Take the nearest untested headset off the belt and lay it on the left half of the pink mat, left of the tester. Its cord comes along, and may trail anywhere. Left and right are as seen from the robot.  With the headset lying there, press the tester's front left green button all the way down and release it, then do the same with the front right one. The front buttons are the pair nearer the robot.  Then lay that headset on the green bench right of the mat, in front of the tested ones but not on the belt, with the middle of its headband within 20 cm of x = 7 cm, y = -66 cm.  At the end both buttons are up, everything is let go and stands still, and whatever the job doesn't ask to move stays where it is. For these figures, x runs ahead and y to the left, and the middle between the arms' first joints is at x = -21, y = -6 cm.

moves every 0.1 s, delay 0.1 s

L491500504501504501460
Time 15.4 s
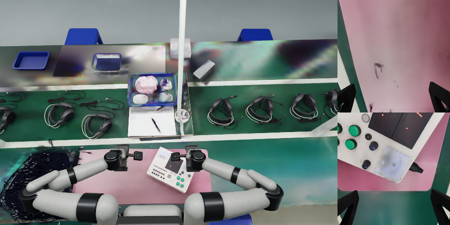C562 R530788326501600498498502600089e585699274 L440787327500600501500501400089e385699274

L482500508501508503460
L474500509501509504460
L474500509501508504474
L475501508501508504491e502485492
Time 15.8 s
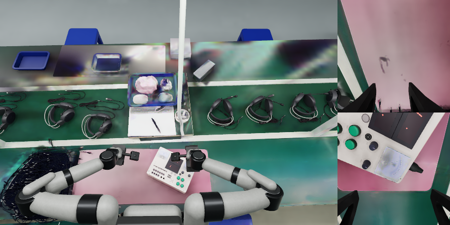C562 R530788326501600498498502600089e585699274 L433786331497600504488504401031e385695270

L475501508501509504500e503486493
L476497514503509504500
L476497515503509504500
L476500512502509504500
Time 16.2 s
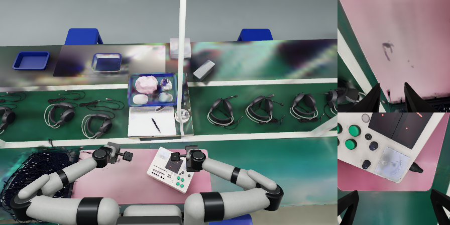C562 R530788326501600498498502600089e585699274 L423787334493600507475505403029e385691267

L476501512501509504500
L476501512501509504500
L475501512501509504500
L476502512501508504500
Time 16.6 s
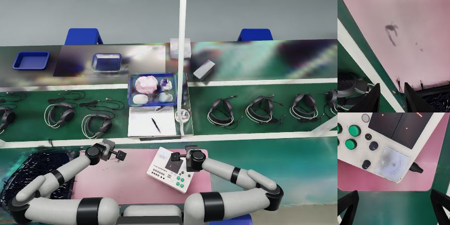C562 R530788326501600498498502600089e585699274 L415787339489599510464506407029e385691266

L477502513502508504500
L478504512502509504500
L479504513501509504500
L478504514501509504500
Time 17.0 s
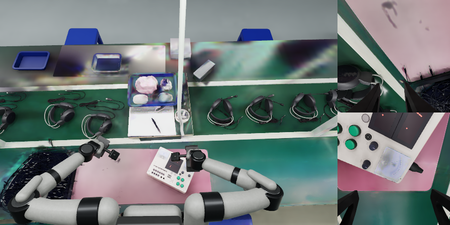C562 R530788326501600498498502600089e585699274 L406788344485598514452505412029e384691266

L480504515502509503500
L483506515502509503500
L482506515501509503500
L483507516501510503500
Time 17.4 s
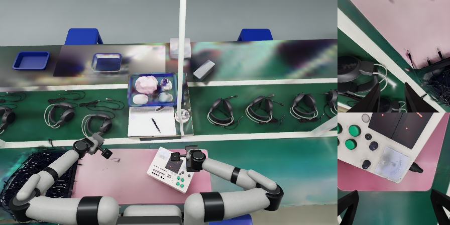C562 R530788326501600498498502600089e585699274 L397789350482597518442504419029e384692267

L483507517501509503500
L484508516501509503500
L484508516501509503500
L485509517501509503500
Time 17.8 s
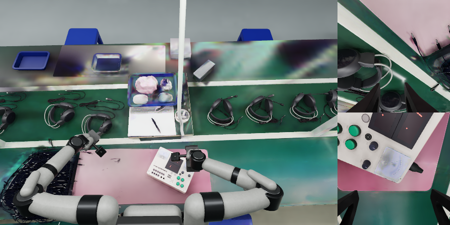C562 R530788326501600498498502600089e585699274 L388791357479595524431503428029e385696272

L486510518501509502500
L487510518501509502500
L487511518501508503500
L488512518501508503500
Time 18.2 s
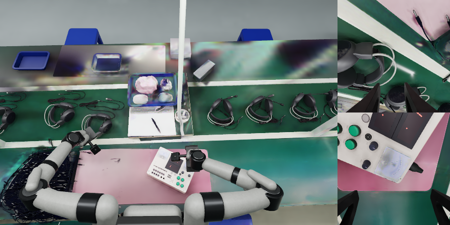C562 R530788326501600498498502600089e585699274 L381794364478593528424501435029e385699276

L490513518500508502500
L491512517500507502500
L493511515500506501500
L496510512500505501500
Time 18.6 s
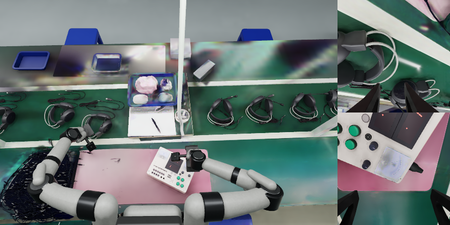C562 R530788326501600498498502600089e585699274 L375797372477592532417499444029e387705282

L499507506500503500500
L500506505500503500500
L498505506500503500500
L497505506499502501500
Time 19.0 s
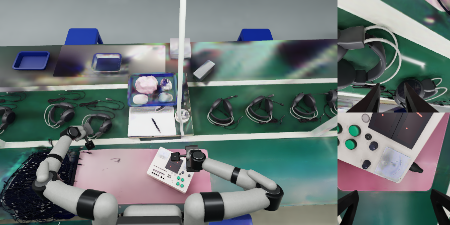C562 R530788326501600498498502600089e585699274 L374799375477591534415499447029e389708285

L500506504499502500500
L501506504500503500500
L499505503
L498505503
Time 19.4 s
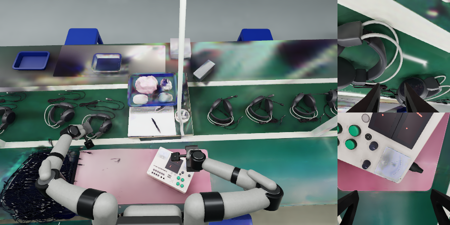C562 R530788326501600498498502600089e585699274 L372800377477591535414498449029e390710287

L499504504499502500500
L501504502
L502503500
L502503499
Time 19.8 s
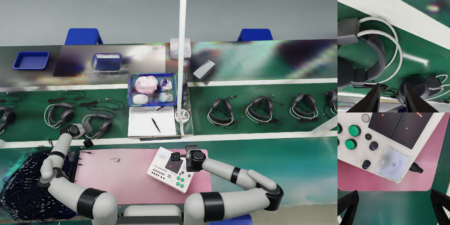C562 R530788326501600498498502600089e585699274 L372801379477591535413497450029e391711288

L501502499
L501502499
hold
hold
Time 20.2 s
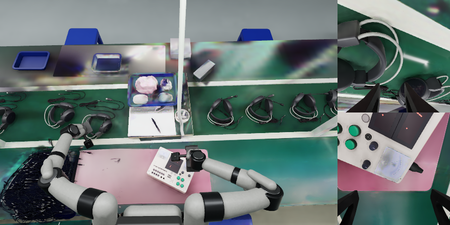C562 R530788326501600498498502600089e585699274 L372801378478591534413497451029e391712289

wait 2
L502510505501500502500
L504519510501501503500
L506526512501501502500
L506527512501501502500
L502523512
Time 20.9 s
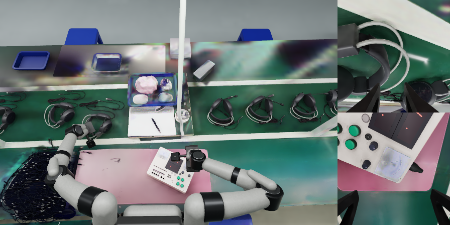C562 R530788326501600498498502600089e585699274 L373809382474590536413494452029e395718293

L501521510
L502513506
L502512504
L499512505
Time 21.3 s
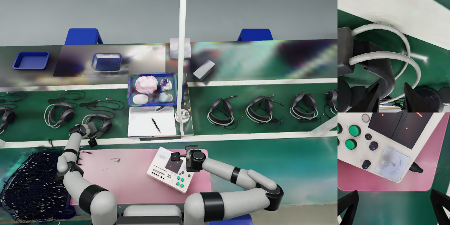C562 R530788326501600498498502600089e585699274 L372815386474589537413494452029e400724298

L498512504
L503512502500501500489
L504510502500501500489
L501507503500500500495
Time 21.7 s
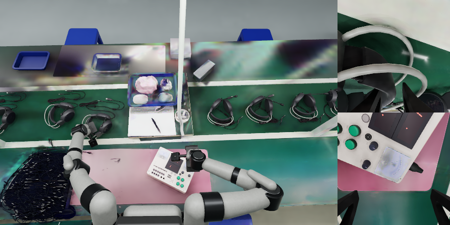C562 R530788326501600498498502600089e585699274 L371819387473589537412494452021e405727301

L500506503
L503507502
L503508501
L502507501
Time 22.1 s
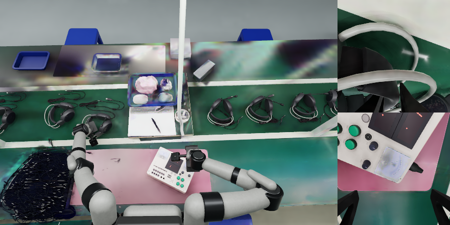C562 R530788326501600498498502600089e585699274 L371821389473589538413494452018e408730303

L501505500499500500483
L502504499499501500482
L501504497499501500488
L501505496499500500488
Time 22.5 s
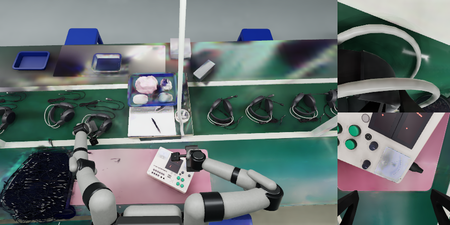C562 R530788326501600498498502600089e585699274 L371821390473589538413494452013e409732304

L500505496499500500489
L500504496
L501505496
L500504497
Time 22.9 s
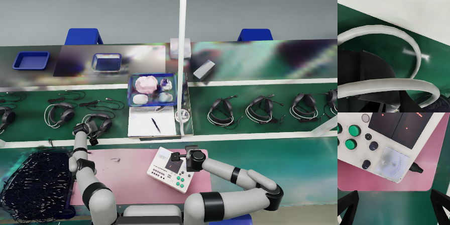C562 R530788326501600498498502600089e585699274 L371821390474588538412494452013e408732303

L500504497
L501504497
L501503497
L501503497
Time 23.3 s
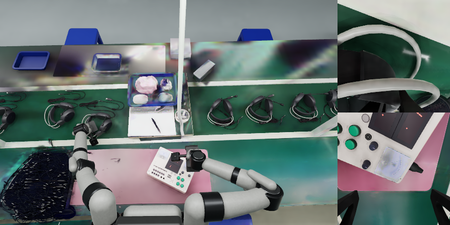C562 R530788326501600498498502600089e585699274 L371821390474588538412495452013e408732303

L500504497
L500504497
L501503498
L501493494500500497490
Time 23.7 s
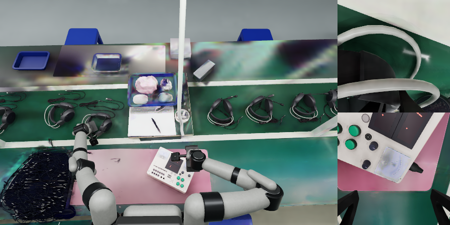C562 R530788326501600498498502600089e585699274 L371821390474588538412495452013e407731303

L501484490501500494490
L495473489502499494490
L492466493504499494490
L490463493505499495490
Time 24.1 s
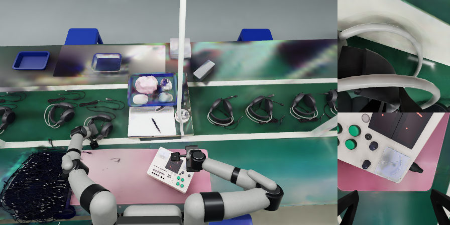C562 R530788326501600498498502600089e585699274 L375820383483592536411502454012e402724299

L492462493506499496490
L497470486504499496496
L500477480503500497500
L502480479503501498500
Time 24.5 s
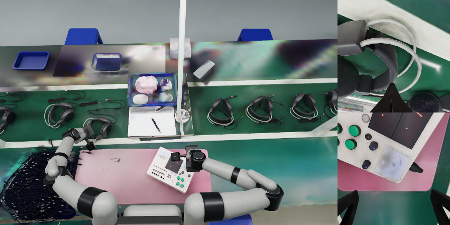C562 R530788326501600498498502600089e585699274 L376810377491591541412512455000e393715290

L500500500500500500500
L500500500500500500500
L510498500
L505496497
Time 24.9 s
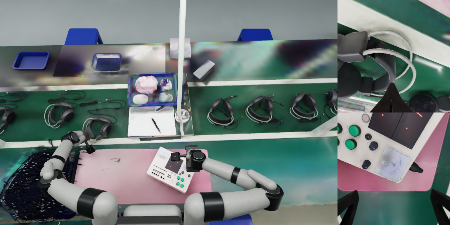C562 R530788326501600498498502600089e585699274 L381810372495592540411513457000e390712286

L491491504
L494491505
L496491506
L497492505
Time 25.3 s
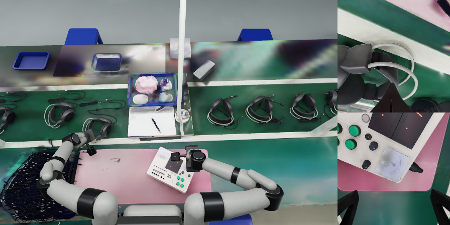C562 R530788326501600498498502600089e585699274 L379810372494591540411513456000e390712286

L498496503
L499498501
hold
hold
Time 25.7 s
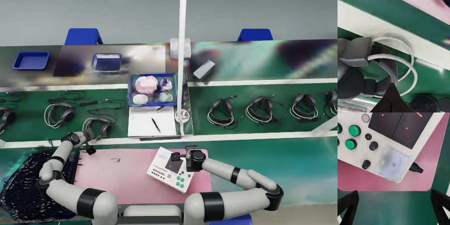C562 R530788326501600498498502600089e585699274 L378809373493591541411513456000e390712286

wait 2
L496499506497497501529
L491498512495495503529
L493500516494495503522
L498504516494496502505
L499513511496498501500
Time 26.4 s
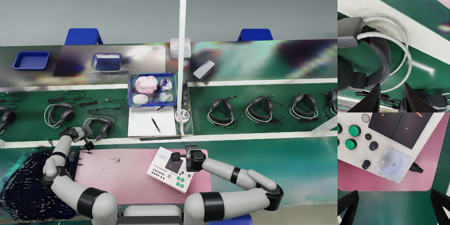C562 R530788326501600498498502600089e585699274 L373807378487593534415507447029e394714292

L501518508497500501500
L503521504
L507522501
L507517501
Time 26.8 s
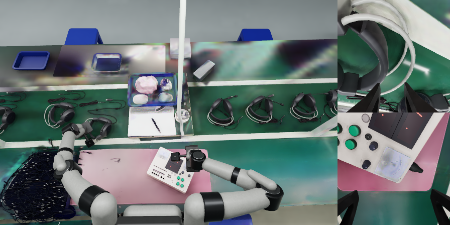C562 R530788326501600498498502600089e585699274 L371811382484593533416504446029e400719298

L505514501499501499490
L504512501499501499490
L505511499499501499494
L506512499
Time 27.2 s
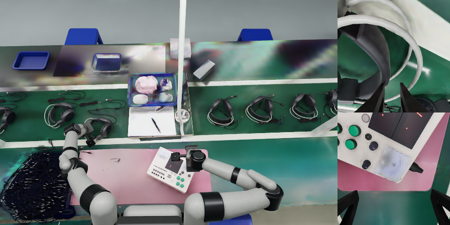C562 R530788326501600498498502600089e585699274 L370814384484593533415504447018e403723301

L505512498
L508514497
L507515497498501498500
L508515496498501498482
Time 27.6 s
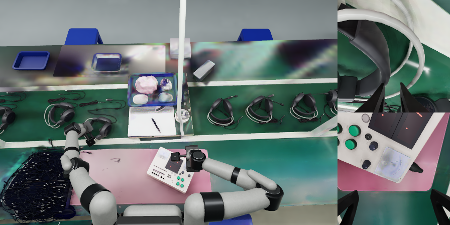C562 R530788326501600498498502600089e585699274 L369815385484593534416506446018e404726302

L509515493497502499482
L508511494497502499495
L505506496
L505503499
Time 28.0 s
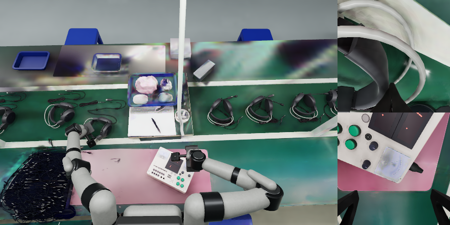C562 R530788326501600498498502600089e585699274 L370818384485593532416505446000e405728302

L504502499
L503501500
L503501500
L503501501
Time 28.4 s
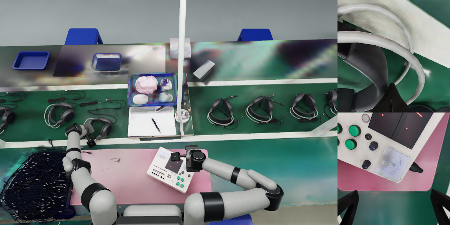C562 R530788326501600498498502600089e585699274 L371818383485594532415504447000e405728302

L502501501
L503501501
L502501500
hold
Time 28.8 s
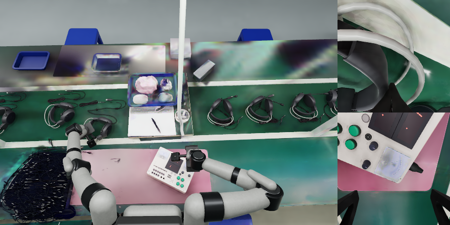C562 R530788326501600498498502600089e585699274 L371818384485594532415505447000e405728302

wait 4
L502494497
L502486495
L498478495501499500529
L488473497502497503529
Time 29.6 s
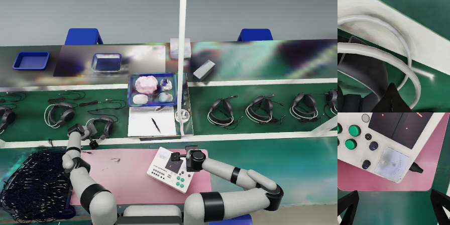C562 R530788326501600498498502600089e585699274 L377819381489595530414506449003e404724301

L489473496502497503522
L495476495501497502515
L494482495501497502515
L489485498501498502515
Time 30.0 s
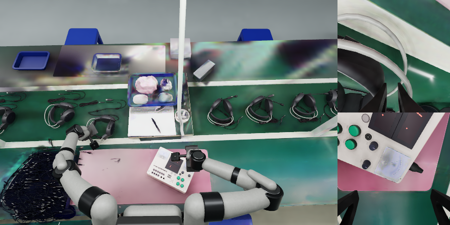C562 R530788326501600498498502600089e585699274 L379813378490595530414507449013e399716297

L489488499501498502515
L491489499501498502515
L494490498501498502515
L492490499501497502515
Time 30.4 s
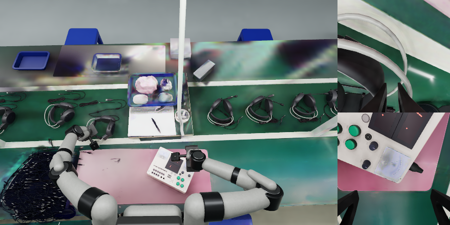C562 R530788326501600498498502600089e585699274 L380811377490595530414507449013e397714295

L489490500501497502515
L488491501501498502515
L489492502501498502515
L489493502501498503515
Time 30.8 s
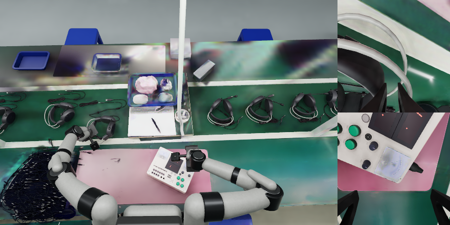C562 R530788326501600498498502600089e585699274 L381811376490595529415507448013e396713294

L489493502501498503515
L489492502501498502515
L491494502501498501515
L495497501501499501515
L497498500500499501515
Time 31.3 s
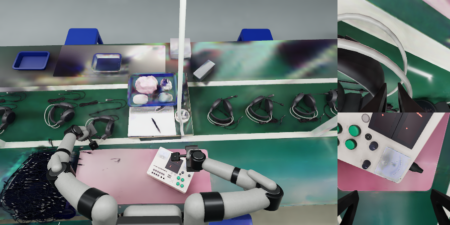C562 R530788326501600498498502600089e585699274 L379809376489595530415507447013e396712294

L498499500500500501515
L500500500500500500515
L500500500500500500515
L500500499500500500515
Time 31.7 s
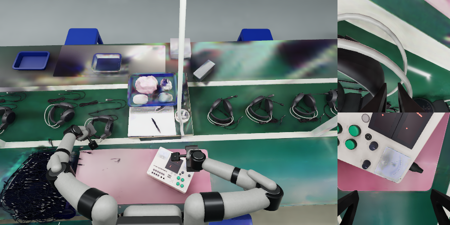C562 R530788326501600498498502600089e585699274 L378809376488595530416506446013e396712293

L504501489500503500515
L509501478500505499515
L510501473500505498515
L507498475501504499515
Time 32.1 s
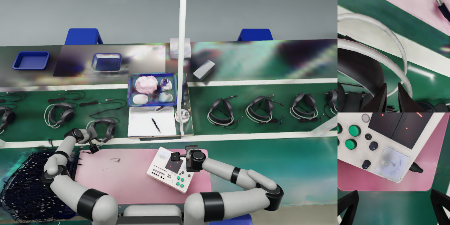C562 R530788326501600498498502600089e585699274 L381810370490595529413506451013e393709289

L507497476502504499515
L510497476502505498515
L509499475501505498515
L509499475501505499515
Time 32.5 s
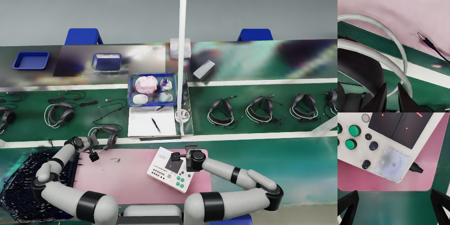C562 R530788326501600498498502600089e585699274 L386810358494595531410508458013e388704281

L509499475501505499515
L510499475501505499515
L509499476501505499515
L510499475501505499515
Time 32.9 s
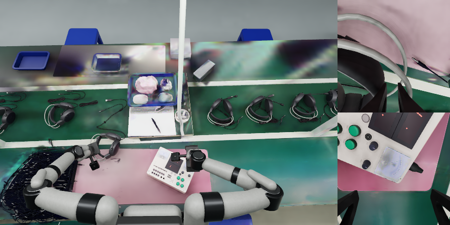C562 R530788326501600498498502600089e585699274 L390810347497595532407509464013e386699274

L510499475501505499515
L510500475501506499515
L510500475501506499515
L510500475501505499515
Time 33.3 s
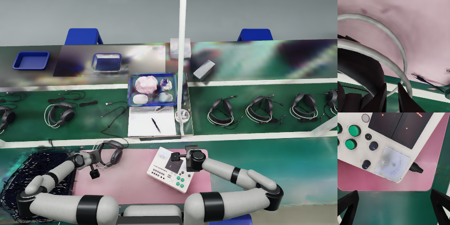C562 R530788326501600498498502600089e585699274 L395811337500595532405510472013e385696269

L511500475501505498515
L511500475501505498515
L511500474500505499515
L512501474500505499515
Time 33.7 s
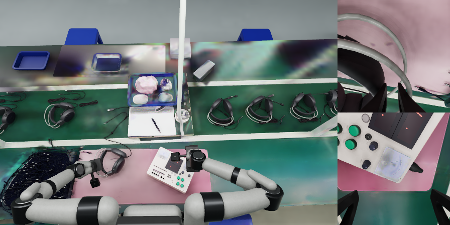C562 R530788326501600498498502600089e585699274 L399811326504595532403511478013e384693263

L512503477501505498515
L510505479501504498515
L507504486500502499515
L507506488500502499515
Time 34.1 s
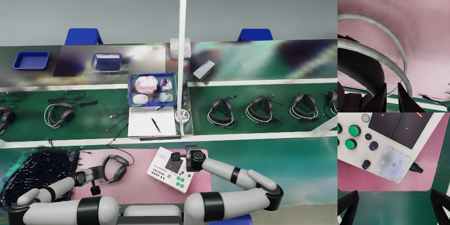C562 R530788326501600498498502600089e585699274 L402813318506594532402512483013e384692260

L507507489500502499515
L507508487500501499515
L506506490500501499515
L505506492499501499515
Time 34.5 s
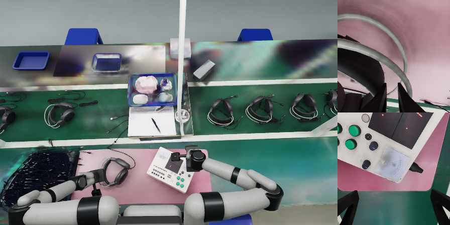C562 R530788326501600498498502600089e585699274 L404814315507594533402512485013e384692260

L504506494500500499515
L504506495500500499515
L505506494499501499515
L505506493499501499515
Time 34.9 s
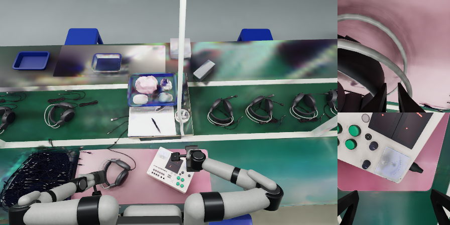C562 R530788326501600498498502600089e585699274 L404816314507594533402513485013e384693260

L505506494500501500515
L504505495500501500515
L504504497500501499515
L504503498500500499515
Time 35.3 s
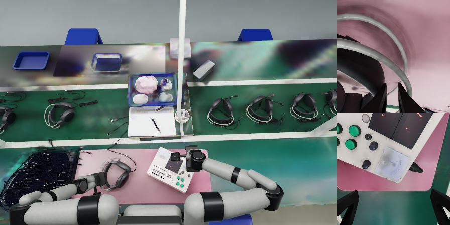C562 R530788326501600498498502600089e585699274 L405817312507594533402513485013e384694260

L503502498499500500515
L502502498499500500515
L503502498499501499515
L503502498499501499515
L502501498500500500515
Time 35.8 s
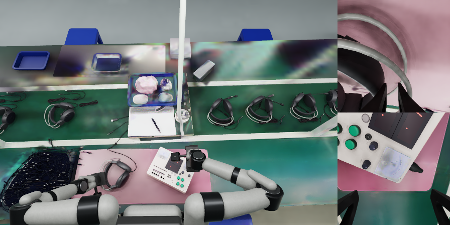C562 R530788326501600498498502600089e585699274 L405818312507594533402513485013e384694260

L501501499500500500515
L500500499500500500515
L500500500500500500515
L500500500500500500515
L500500500500500500492
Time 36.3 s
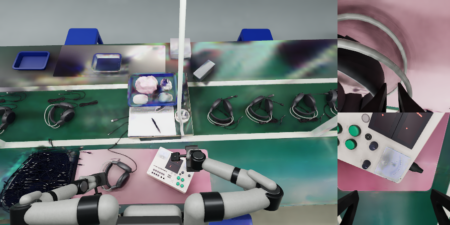C562 R530788326501600498498502600089e585699274 L405818312507594533402513485013e384694260

L500500500500500500492
L500500500500500500495
hold
L500500500500500500505
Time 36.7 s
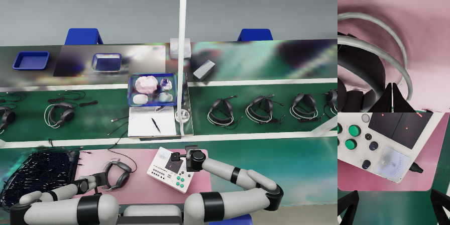C562 R530788326501600498498502600089e585699274 L405818312507594533402513485001e384694260

L500500500500500500505
L500500500500500500505
L500500500500500500505
L500500500500500500505
R497502496501492499460 L499488496500500500505
R494504492501484499460 L498475491500500500505
R492505488501481499460 L493469490500499501505
R494503491502482499460 L489469492500498501505
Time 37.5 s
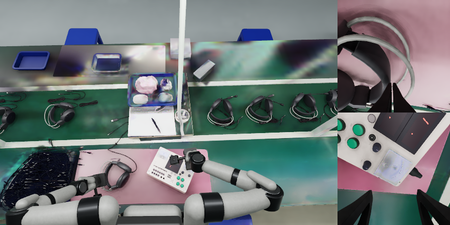C562 R528789324502600501480499598039e585698273 L406811309508594533402513485002e384689254

R494503490501481498461e495485497 L486474494499496501505
R494503490501481498477e494484499 L482479497499494501505
R494502497504481498500 L478485500498493501500
R492502499505481499500 L477487504498492501500
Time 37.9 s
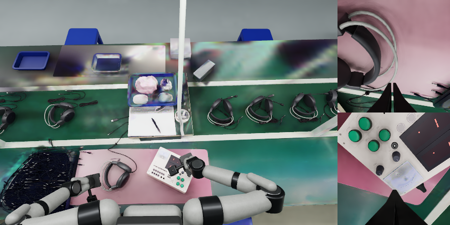C562 R525790320504600503455499589000e584694272 L400802307505595530403512479002e386683247

R492505492502481499500 L475489505498491501500
R492505492502481499500 L473490503497491501500
R493504493502481499500e494490503 L473491503497491502500
R493505492502481499500e493489504 L473490503497491502500
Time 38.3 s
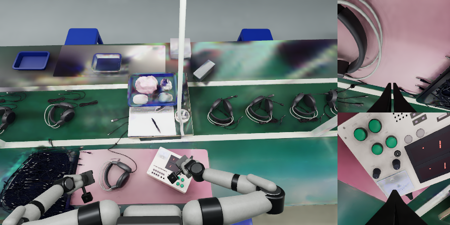C562 R522793316504600506435498576000e583692271 L393799308502596528406511469002e386682245

R492503496503481499500 L474490502497491502500
R491502496504481499500 L473490503497491502500
R492505492503481499500 L474491503497491502533
R492506490502481499500 L474490503497491502533
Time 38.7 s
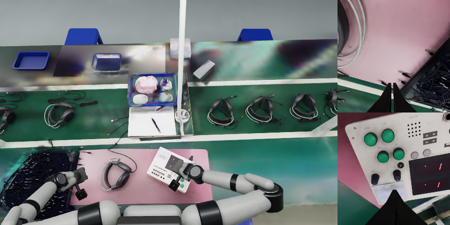C562 R519795312503599511415497553000e581690273 L382795310497597523411508455015e387681244

R492505493502480499500 L474490502497491502520
R492504493502480498500e492493509 L474490503498491502500
R493505492502481498500e492493509 L475491502497491501500
R492503494503482499500 L477491502497492501500
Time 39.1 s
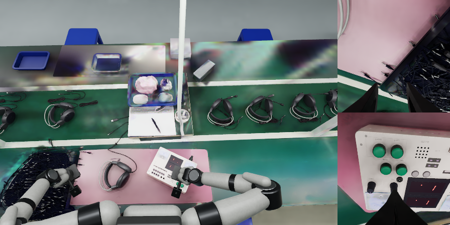C562 R516797308502599513404498528000e579689274 L372791310493598518417505444034e387680245

R495502498502488500500 L484494502498495501500
R496503496500490500500 L489496501498496501500
R496503497501490499500 L489496501498496501500
R496503495501491499500 L487495502499496501500
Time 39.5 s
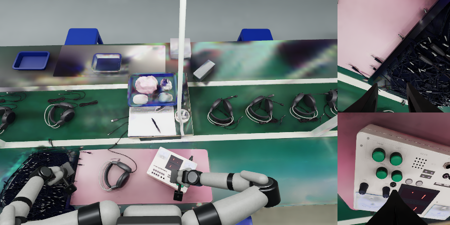C562 R515797307501599516401498515000e578688276 L367789311491598516421502439034e387680245

R497502496501492500500 L490497501499496500500
R497502497501494500500 L493498500499497500500
R497502497500493500500 L496499500
R497503496500492499500
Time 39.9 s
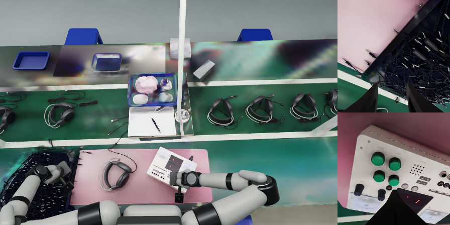C562 R513798305499599517400499504000e577688277 L364788312490598515423502436034e386680246

R498503497501492499500
R498503496501492499500
R497502496500492500500e502504500
R498502497500494500500e503505499
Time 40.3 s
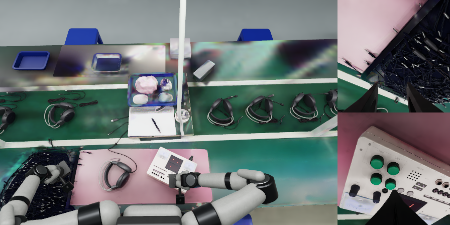C562 R512799304499598518400500494000e577688278 L363788312490598515423502436034e386680246

R499501498
hold
hold
hold
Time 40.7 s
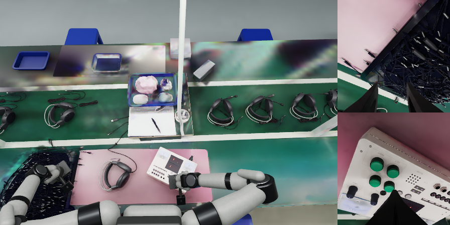C562 R512800303498598518400500491000e577689279 L363788312490598514423502436034e386680246

R501502500
R500504500
R500505500
R500505500
R501506501
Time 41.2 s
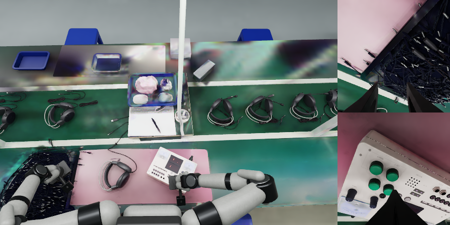C562 R512801302498599517400500490000e577690279 L363788312490598514423502436034e386680246

R501506501
R500506501
R500506501e503509501
R500507501e503509500
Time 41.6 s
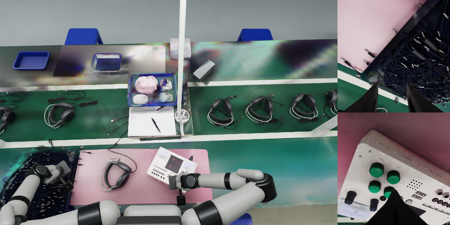C562 R512803302498598517401500490000e577691280 L363788312490598514423502436034e386680246

R501506500
R503506500
R503506501
R502506501
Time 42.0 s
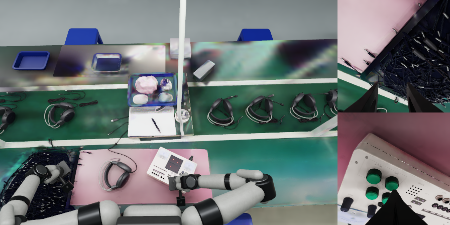C562 R512805302498599517401499490000e578694280 L363788312490598514424502436034e386680246

R500505502
R500504502
R500504502
R500504502
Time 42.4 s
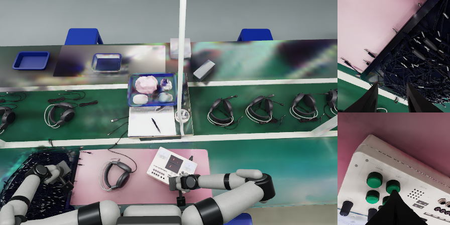C562 R512806302498599517400499490000e578695281 L363788312490598514424502436034e386680246

R500504502
R500503502e503506499
R500504502e503506499
R500500500
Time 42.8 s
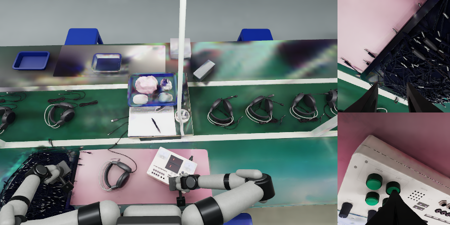C562 R512807302498599517400500490000e578696281 L363788312490598514424502436034e386680246

R500500500
hold
R500500500
R500499500
hold
R502498500
R503496500
R504495500
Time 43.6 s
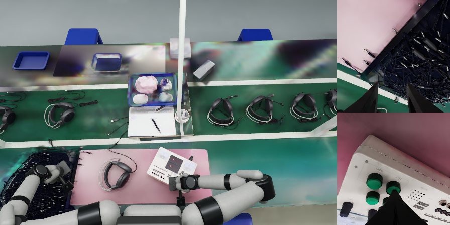C562 R513806302498598517400500491000e579696280 L363788312490598514424502436034e386680246

R504496500
R503495499
R502495497
R503495497
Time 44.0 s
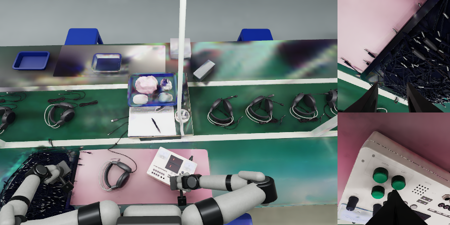C562 R514804303499598518400501491000e579694278 L363788312490598514424502436034e386680246

R503496497
R501497498
R501500497
R503502496
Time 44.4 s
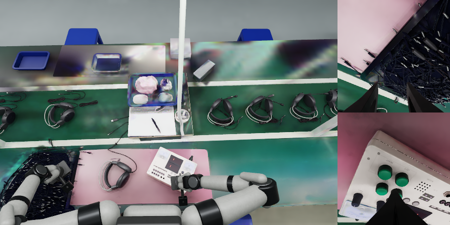C562 R515803303499598518400501491000e580693277 L363788312490598514424502436034e386680246

R504502496
R505502497
R505503497
R505503497
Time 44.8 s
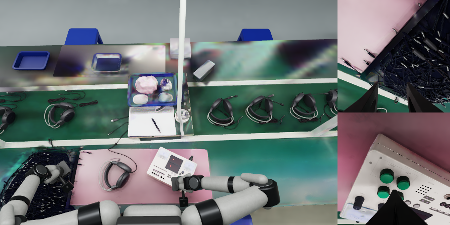C562 R516804301498598518400500491000e580692276 L363788312490598514424502436034e386680246

R505503497
R506503498
R506503498
R505504498e504504496
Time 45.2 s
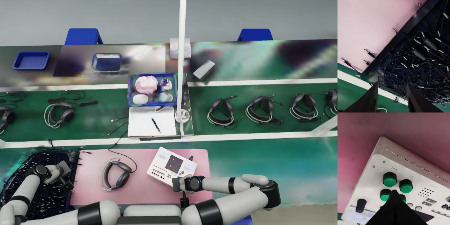C562 R517804301498598518400500490000e580692275 L363788312490598514424502436034e386680246

R503505499e504506497
R501505498
R501504500
R501503500
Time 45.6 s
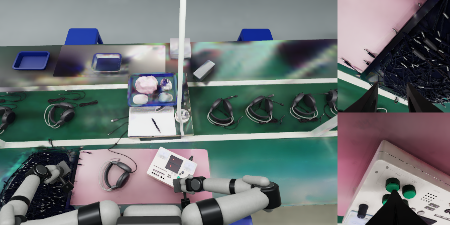C562 R518806300498598517400499490000e581694274 L363788312490598514424502436034e386680246

R501503501
R502504501
R501505501
R501504501
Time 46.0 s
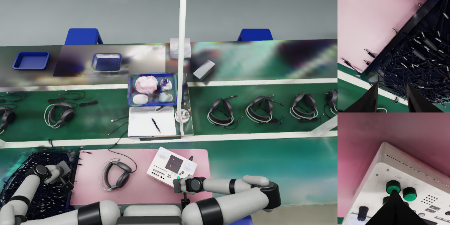C562 R518807299498599517400499490000e581694274 L363788312490598514424502436034e386680246

R501504502
R500500500
hold
R500499500
R501498501
R501498501
R501499501
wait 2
R498487501
R495474502
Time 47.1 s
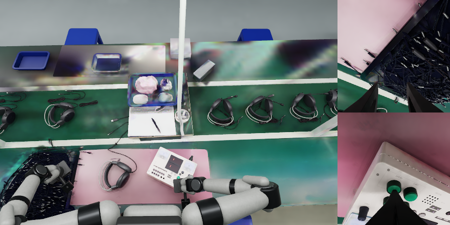C562 R518806300498598518400500490000e581694274 L363788312490598514424502436034e386680246

R485475504500500500529
R478484507500500499529
R470491508500500499522
R465494507500500499500
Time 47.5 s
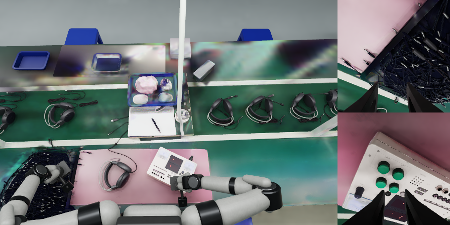C562 R513798302500598518400502491026e580692275 L363788312490598514424502436034e386680246

R465497505
R465497504499499500500e480509533
R466497505499499499500e478508533
R468496510
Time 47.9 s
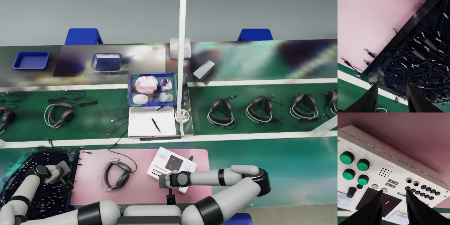C562 R499796303500599517400502491028e575697286 L363788312490598514424502436034e386680246

R468496510501500498500
R468498506
R467498506
R468498507500501499500e473510524
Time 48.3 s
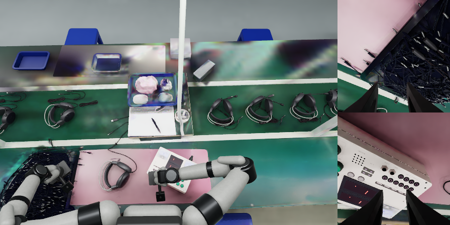C562 R486794308503598518401505490028e565702298 L363788312490598514424502436034e386680246

R468497507e471509523
R467496507500500498500
R466496509
R467497506
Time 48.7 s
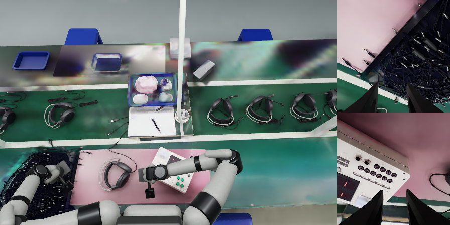C562 R474793311506598519401507491028e555706306 L363788312490598514424502436034e386680246

R467497505500500499500
R467497506
R466496505499500499500e465501513
R467496505499501498500e464497511
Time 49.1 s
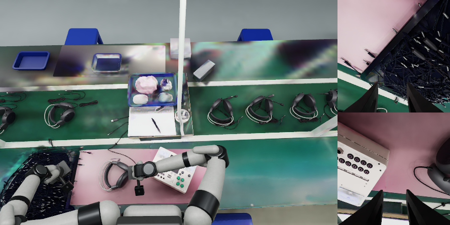C562 R463792313507598518401509491028e545709311 L363788312490598514424502436034e386680246

R466495508
R465495506
R466497503500500499500
R465498500e462495504
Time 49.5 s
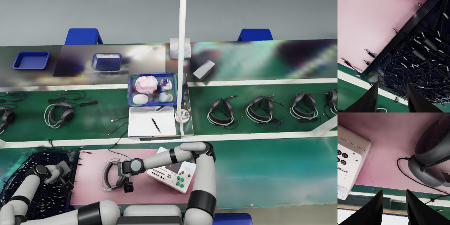C562 R449790317510598519401511493028e531709314 L363788312490598514424502436034e386680246

R464498497e460492502
R462497498
R463500494
R464502492
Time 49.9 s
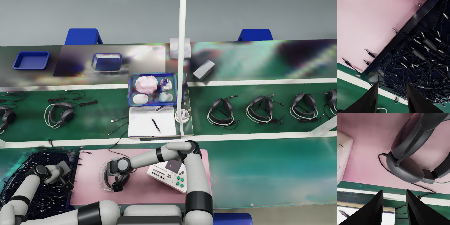C562 R438790318510597520401512492028e519709314 L363788312490598514424502436034e386680246

R465504490e461498494
R465506490e460496492
R465510492
R467514491
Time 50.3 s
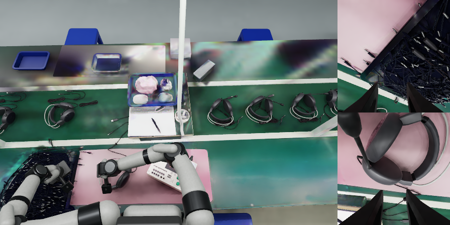C562 R425792316511598519401512493028e505710312 L363788312490598514424502436034e386680246

R472517490
R475515490
R479512491
R487506494
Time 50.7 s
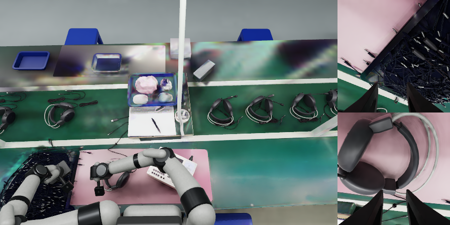C562 R415799313511598519401513494028e495715309 L363788312490598514424502436034e386680246

R489505495
R490507496
R490508496
R490505495
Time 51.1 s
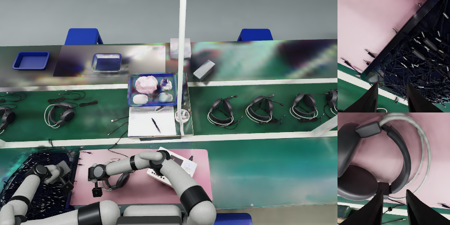C562 R413802313511598519401513494028e492717307 L363788312490598514424502436034e386680246

R491504496
R492503496
R493503497
R493503497
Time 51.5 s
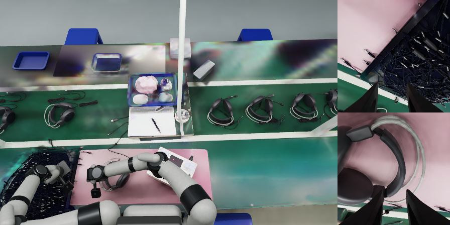C562 R411803312511598518401512494028e490718305 L363788312490598514424502436034e386680246

R493503497
R494502497e497509497
R495501497e499508498
R498501497
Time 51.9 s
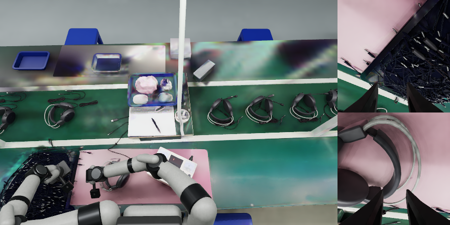C562 R409805312510598519401512493028e489720305 L363788312490598514424502436034e386680246

R499499498
hold
R499499499
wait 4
R499510503500501499500
R499520506500502499500
R499523505
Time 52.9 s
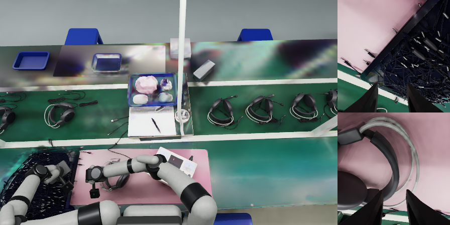C562 R409807313511598518401513494028e488722304 L363788312490598514424502436034e386680246

R498521502
R496511499e500516496
R497510499e502516497
R500513499
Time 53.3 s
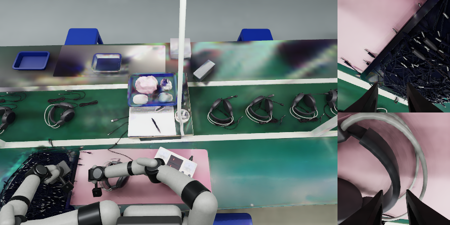C562 R409814314511597519401512494028e487727302 L363788312490598514424502436034e386680246

R502514501
R502511503500501500490
R497506499500500501490
R497505499500499501494e503512498
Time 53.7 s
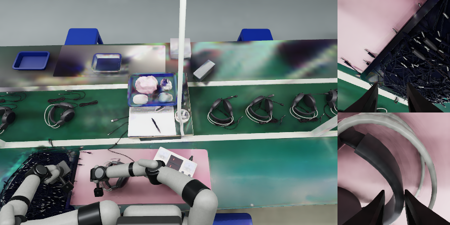C562 R410819315513598518401514496018e487731300 L363788312490598514424502436034e386680246

R497505500e504514498
R501507499
R503508498
R502507500
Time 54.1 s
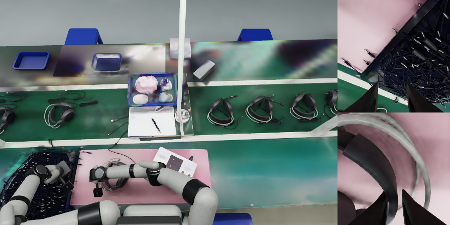C562 R409820315511598518401512495018e487734300 L363788312490598514424502436034e386680246

R502505501
R501503501501500500482
R499501500501499501482e503506500
R499502500501500501490e503506500
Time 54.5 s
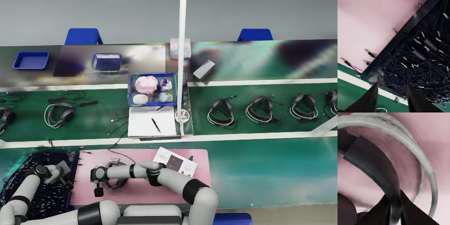C562 R409821316512597520401513495010e488735299 L363788312490598514424502436034e386680246

R502504498499500500490
R502503499499500500491
R501503499
R502503500
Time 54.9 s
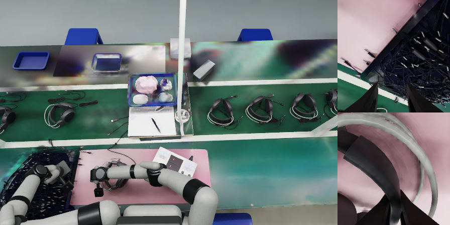C562 R409821315512597519401513495010e488736300 L363788312490598514424502436034e386680246

R501502500
R501502500
R501502500
R501502500
R501502501
R501502501
hold
R505483500
R509463500500500499491
R515453504502501497491
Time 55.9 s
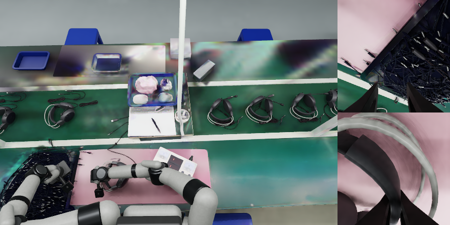C562 R411818314511598517401513493010e491735301 L363788312490598514424502436034e386680246

R513450504502501497491
R521455503501501497491
R528459504501501497491e524465518
R534470504501501497491e525462515
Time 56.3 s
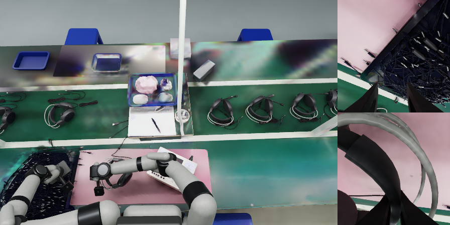C562 R419798313515598516401516494010e501725309 L363788312490598514424502436034e386680246

R533476506503501498491
R526482504
R529488503e521473505
R533490502501502500491e522467504
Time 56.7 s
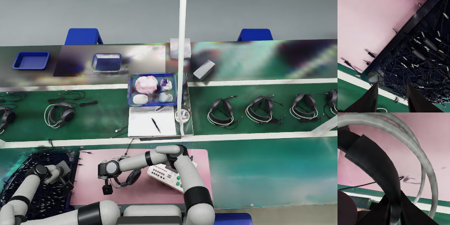C562 R430792314516597518402517494010e510716313 L363788312490598514424502436034e386680246

R530492503
R532497502501502499491
R534498501e523477499
R532499501e520474497
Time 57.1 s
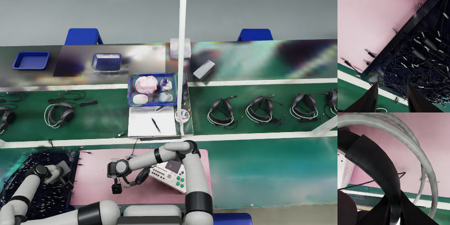C562 R445790314516597517402517496010e521706314 L363788312490598514424502436034e386680246

R532497503
R533497501
R531497501501502500491
R533499502
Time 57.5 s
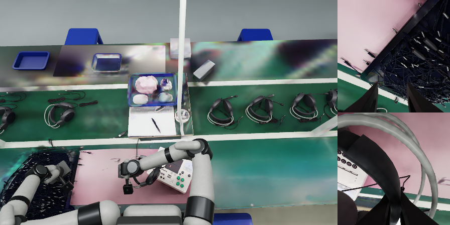C562 R456790314517597517402517497010e530700313 L363788312490598514424502436034e386680246

R533498502
R532498501e522483491
R532498502501501499491
R533497501
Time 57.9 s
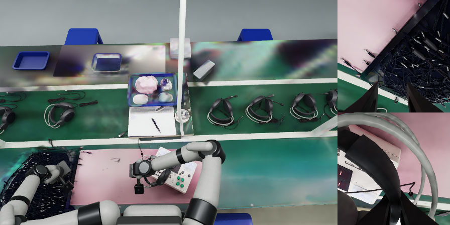C562 R470790315517597518402517499010e540695310 L363788312490598514424502436034e386680246

R532498500
R532498501501501500491
R533498501
R532498500
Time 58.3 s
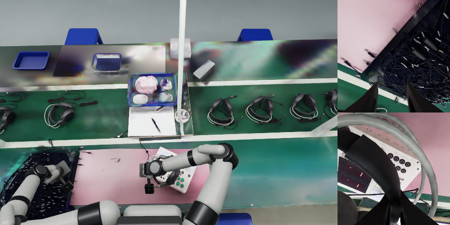C562 R484790314517597517401517500010e551689303 L363788312490598514424502436034e386680246

R532498501
R533497501501500500491
R532498500
R532498502501501499491
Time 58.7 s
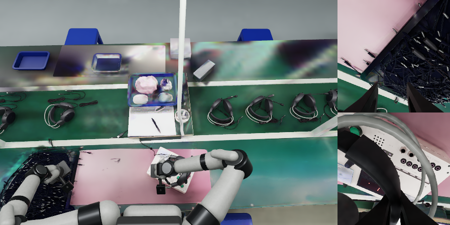C562 R498790314517597517402517501010e560684295 L363788312490598514424502436034e386680246

R533498501
R532498500
R531497501501501500491
R533497501
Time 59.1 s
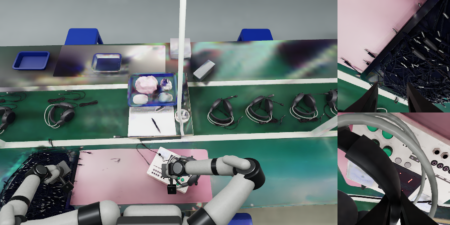C562 R509790314517597517402517502010e565680287 L363788312490598514424502436034e386680246

R532498501
R532497503501501499491
R534497503
R535498504e515500474
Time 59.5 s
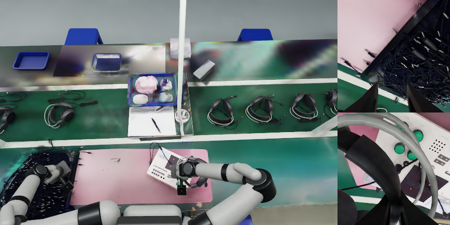C562 R521789313517597516401517501010e571677278 L363788312490598514424502436034e386680246

R534498504501502499491e516502474
R535499502
R532499502
R534498504
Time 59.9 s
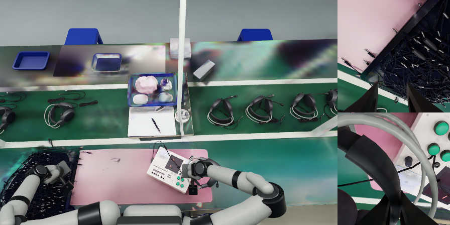C562 R535789313517597516401517503010e576677268 L363788312490598514424502436034e386680246

R536498503e510503475
R535498504502501499491e510505476
R535499502501503500491
R537499501
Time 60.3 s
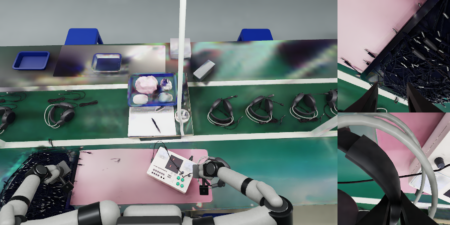C562 R547789313516597516401516504010e579677259 L363788312490598514424502436034e386680246

R537498504
R537497505502501498491
R536499502
R534499502
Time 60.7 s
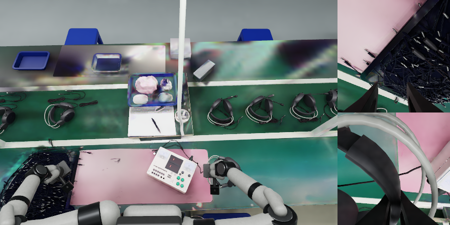C562 R561789313517597517401516505010e580677253 L363788312490598514424502436034e386680246

R534498503501501498491e504504490
R535498502e504504491
R533500500
R533503499500501500491
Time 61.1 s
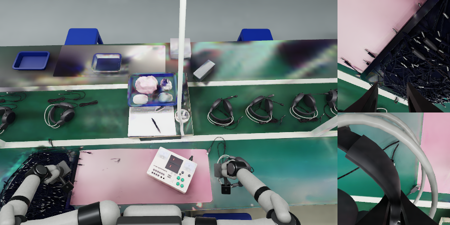C562 R575789314518597518402517506010e581678250 L363788312490598514424502436034e386680246

R533505501
R534505501500501499491
R531509501
R530513502
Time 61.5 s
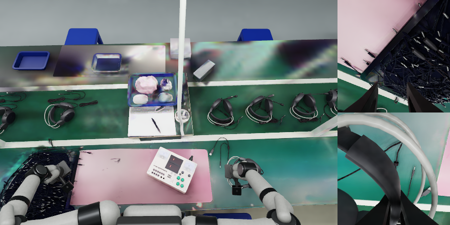C562 R588791312518597516402517507010e581679250 L363788312490598514424502436034e386680246

R529513505
R523518507501500499491
R521523508
R519523507
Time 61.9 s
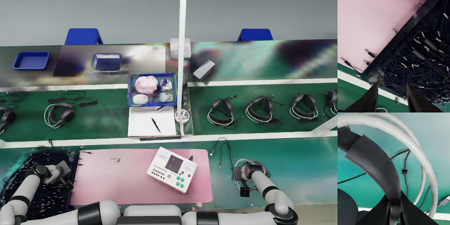C562 R600798311518597515402517509010e582682255 L363788312490598514424502436034e386680246

R515526506
R512528508
R509527509
R504517507
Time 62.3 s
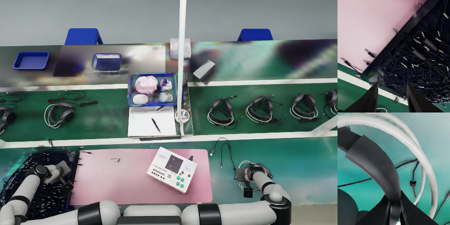C562 R607810311519597515402518509010e584688263 L363788312490598514424502436034e386680246

R502513507
R502513510
R502513510
R500512507
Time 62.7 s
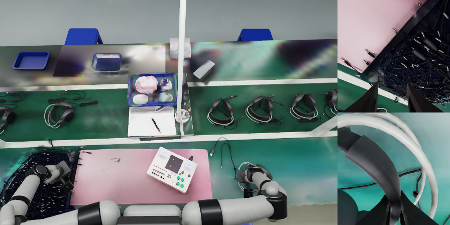C562 R609815311519597515402518509010e584692267 L363788312490598514424502436034e386680246

R501509508
R501507510
R499505510
R499505509
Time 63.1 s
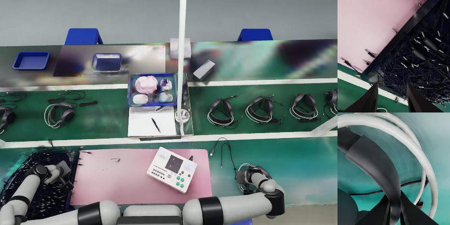C562 R610819310519597514402518509010e584695269 L363788312490598514424502436034e386680246

R499504509
R500504510
R499504510
R499502510
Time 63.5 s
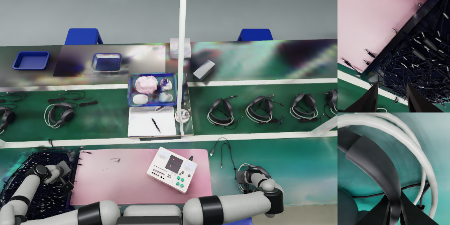C562 R610821311519597514402518509010e584696270 L363788312490598514424502436034e386680246

R498500509
R498500509
R498499510
R498499509
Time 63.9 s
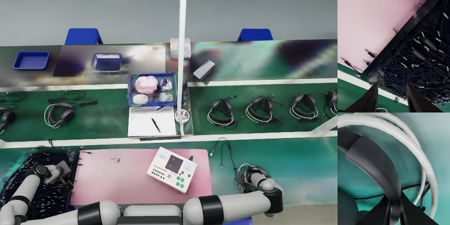C562 R611822311519597514402518509010e584697271 L363788312490598514424502436034e386680246

R498499508
R498500505
R499500503
hold
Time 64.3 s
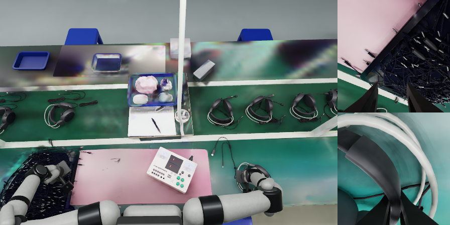C562 R610822312519597516402518508010e584697271 L363788312490598514424502436034e386680246

hold
hold
R500500500500500500514
R500500500500500500510
R500500500500500500508
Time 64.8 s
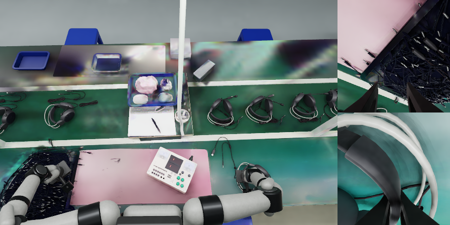C562 R610822313519597516402518508014e584697271 L363788312490598514424502436034e386680246

hold
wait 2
R499489497500500501500
R497478495500500503500
R497470493500500504500
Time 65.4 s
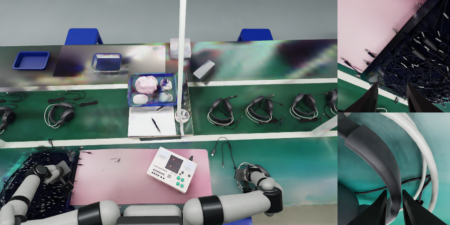C562 R610819315518597518402517508019e584696270 L363788312490598514424502436034e386680246

R498472488499501504500
R497471490499501504500
R496471491499500503500
R497470491500500502531
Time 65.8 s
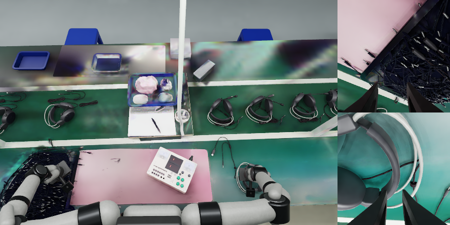C562 R608805312513597518401512508019e583687261 L363788312490598514424502436034e386680246

R498469490499500501531
R498468490499500501519
R497468492
R498482492
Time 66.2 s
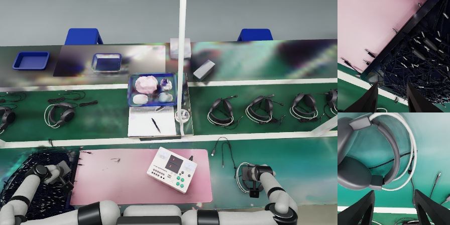C562 R608794311513598518401511508049e583682254 L363788312490598514424502436034e386680246

R499495494
R497502494
R497502494
R497503494
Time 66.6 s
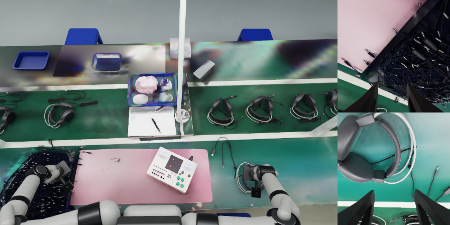C562 R608791310513597519401511508049e582680250 L363788312490598514424502436034e386680246

R498502495
R499501497
R499501498
hold
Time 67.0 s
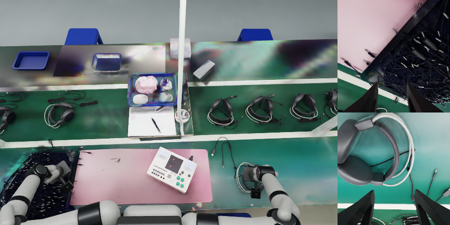C562 R608791309512598518401511508049e582680250 L363788312490598514424502436034e386680246

hold
hold
hold
hold
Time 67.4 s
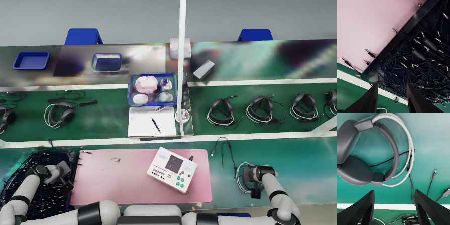C562 R608791309512598518401511508049e582680250 L363788312490598514424502436034e386680246

hold
hold
hold
hold
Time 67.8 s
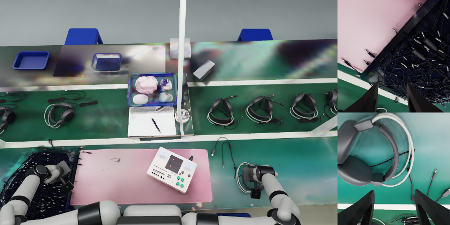C562 R608791309512598518401511508049e582680250 L363788312490598514424502436034e386680246

hold
hold
hold
hold
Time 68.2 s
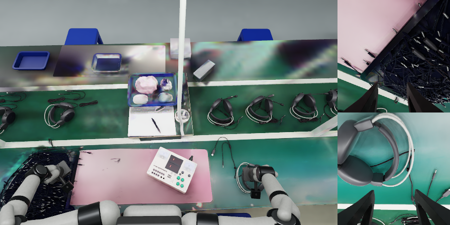C562 R608791309512598518401511508049e582680250 L363788312490598514424502436034e386680246

done
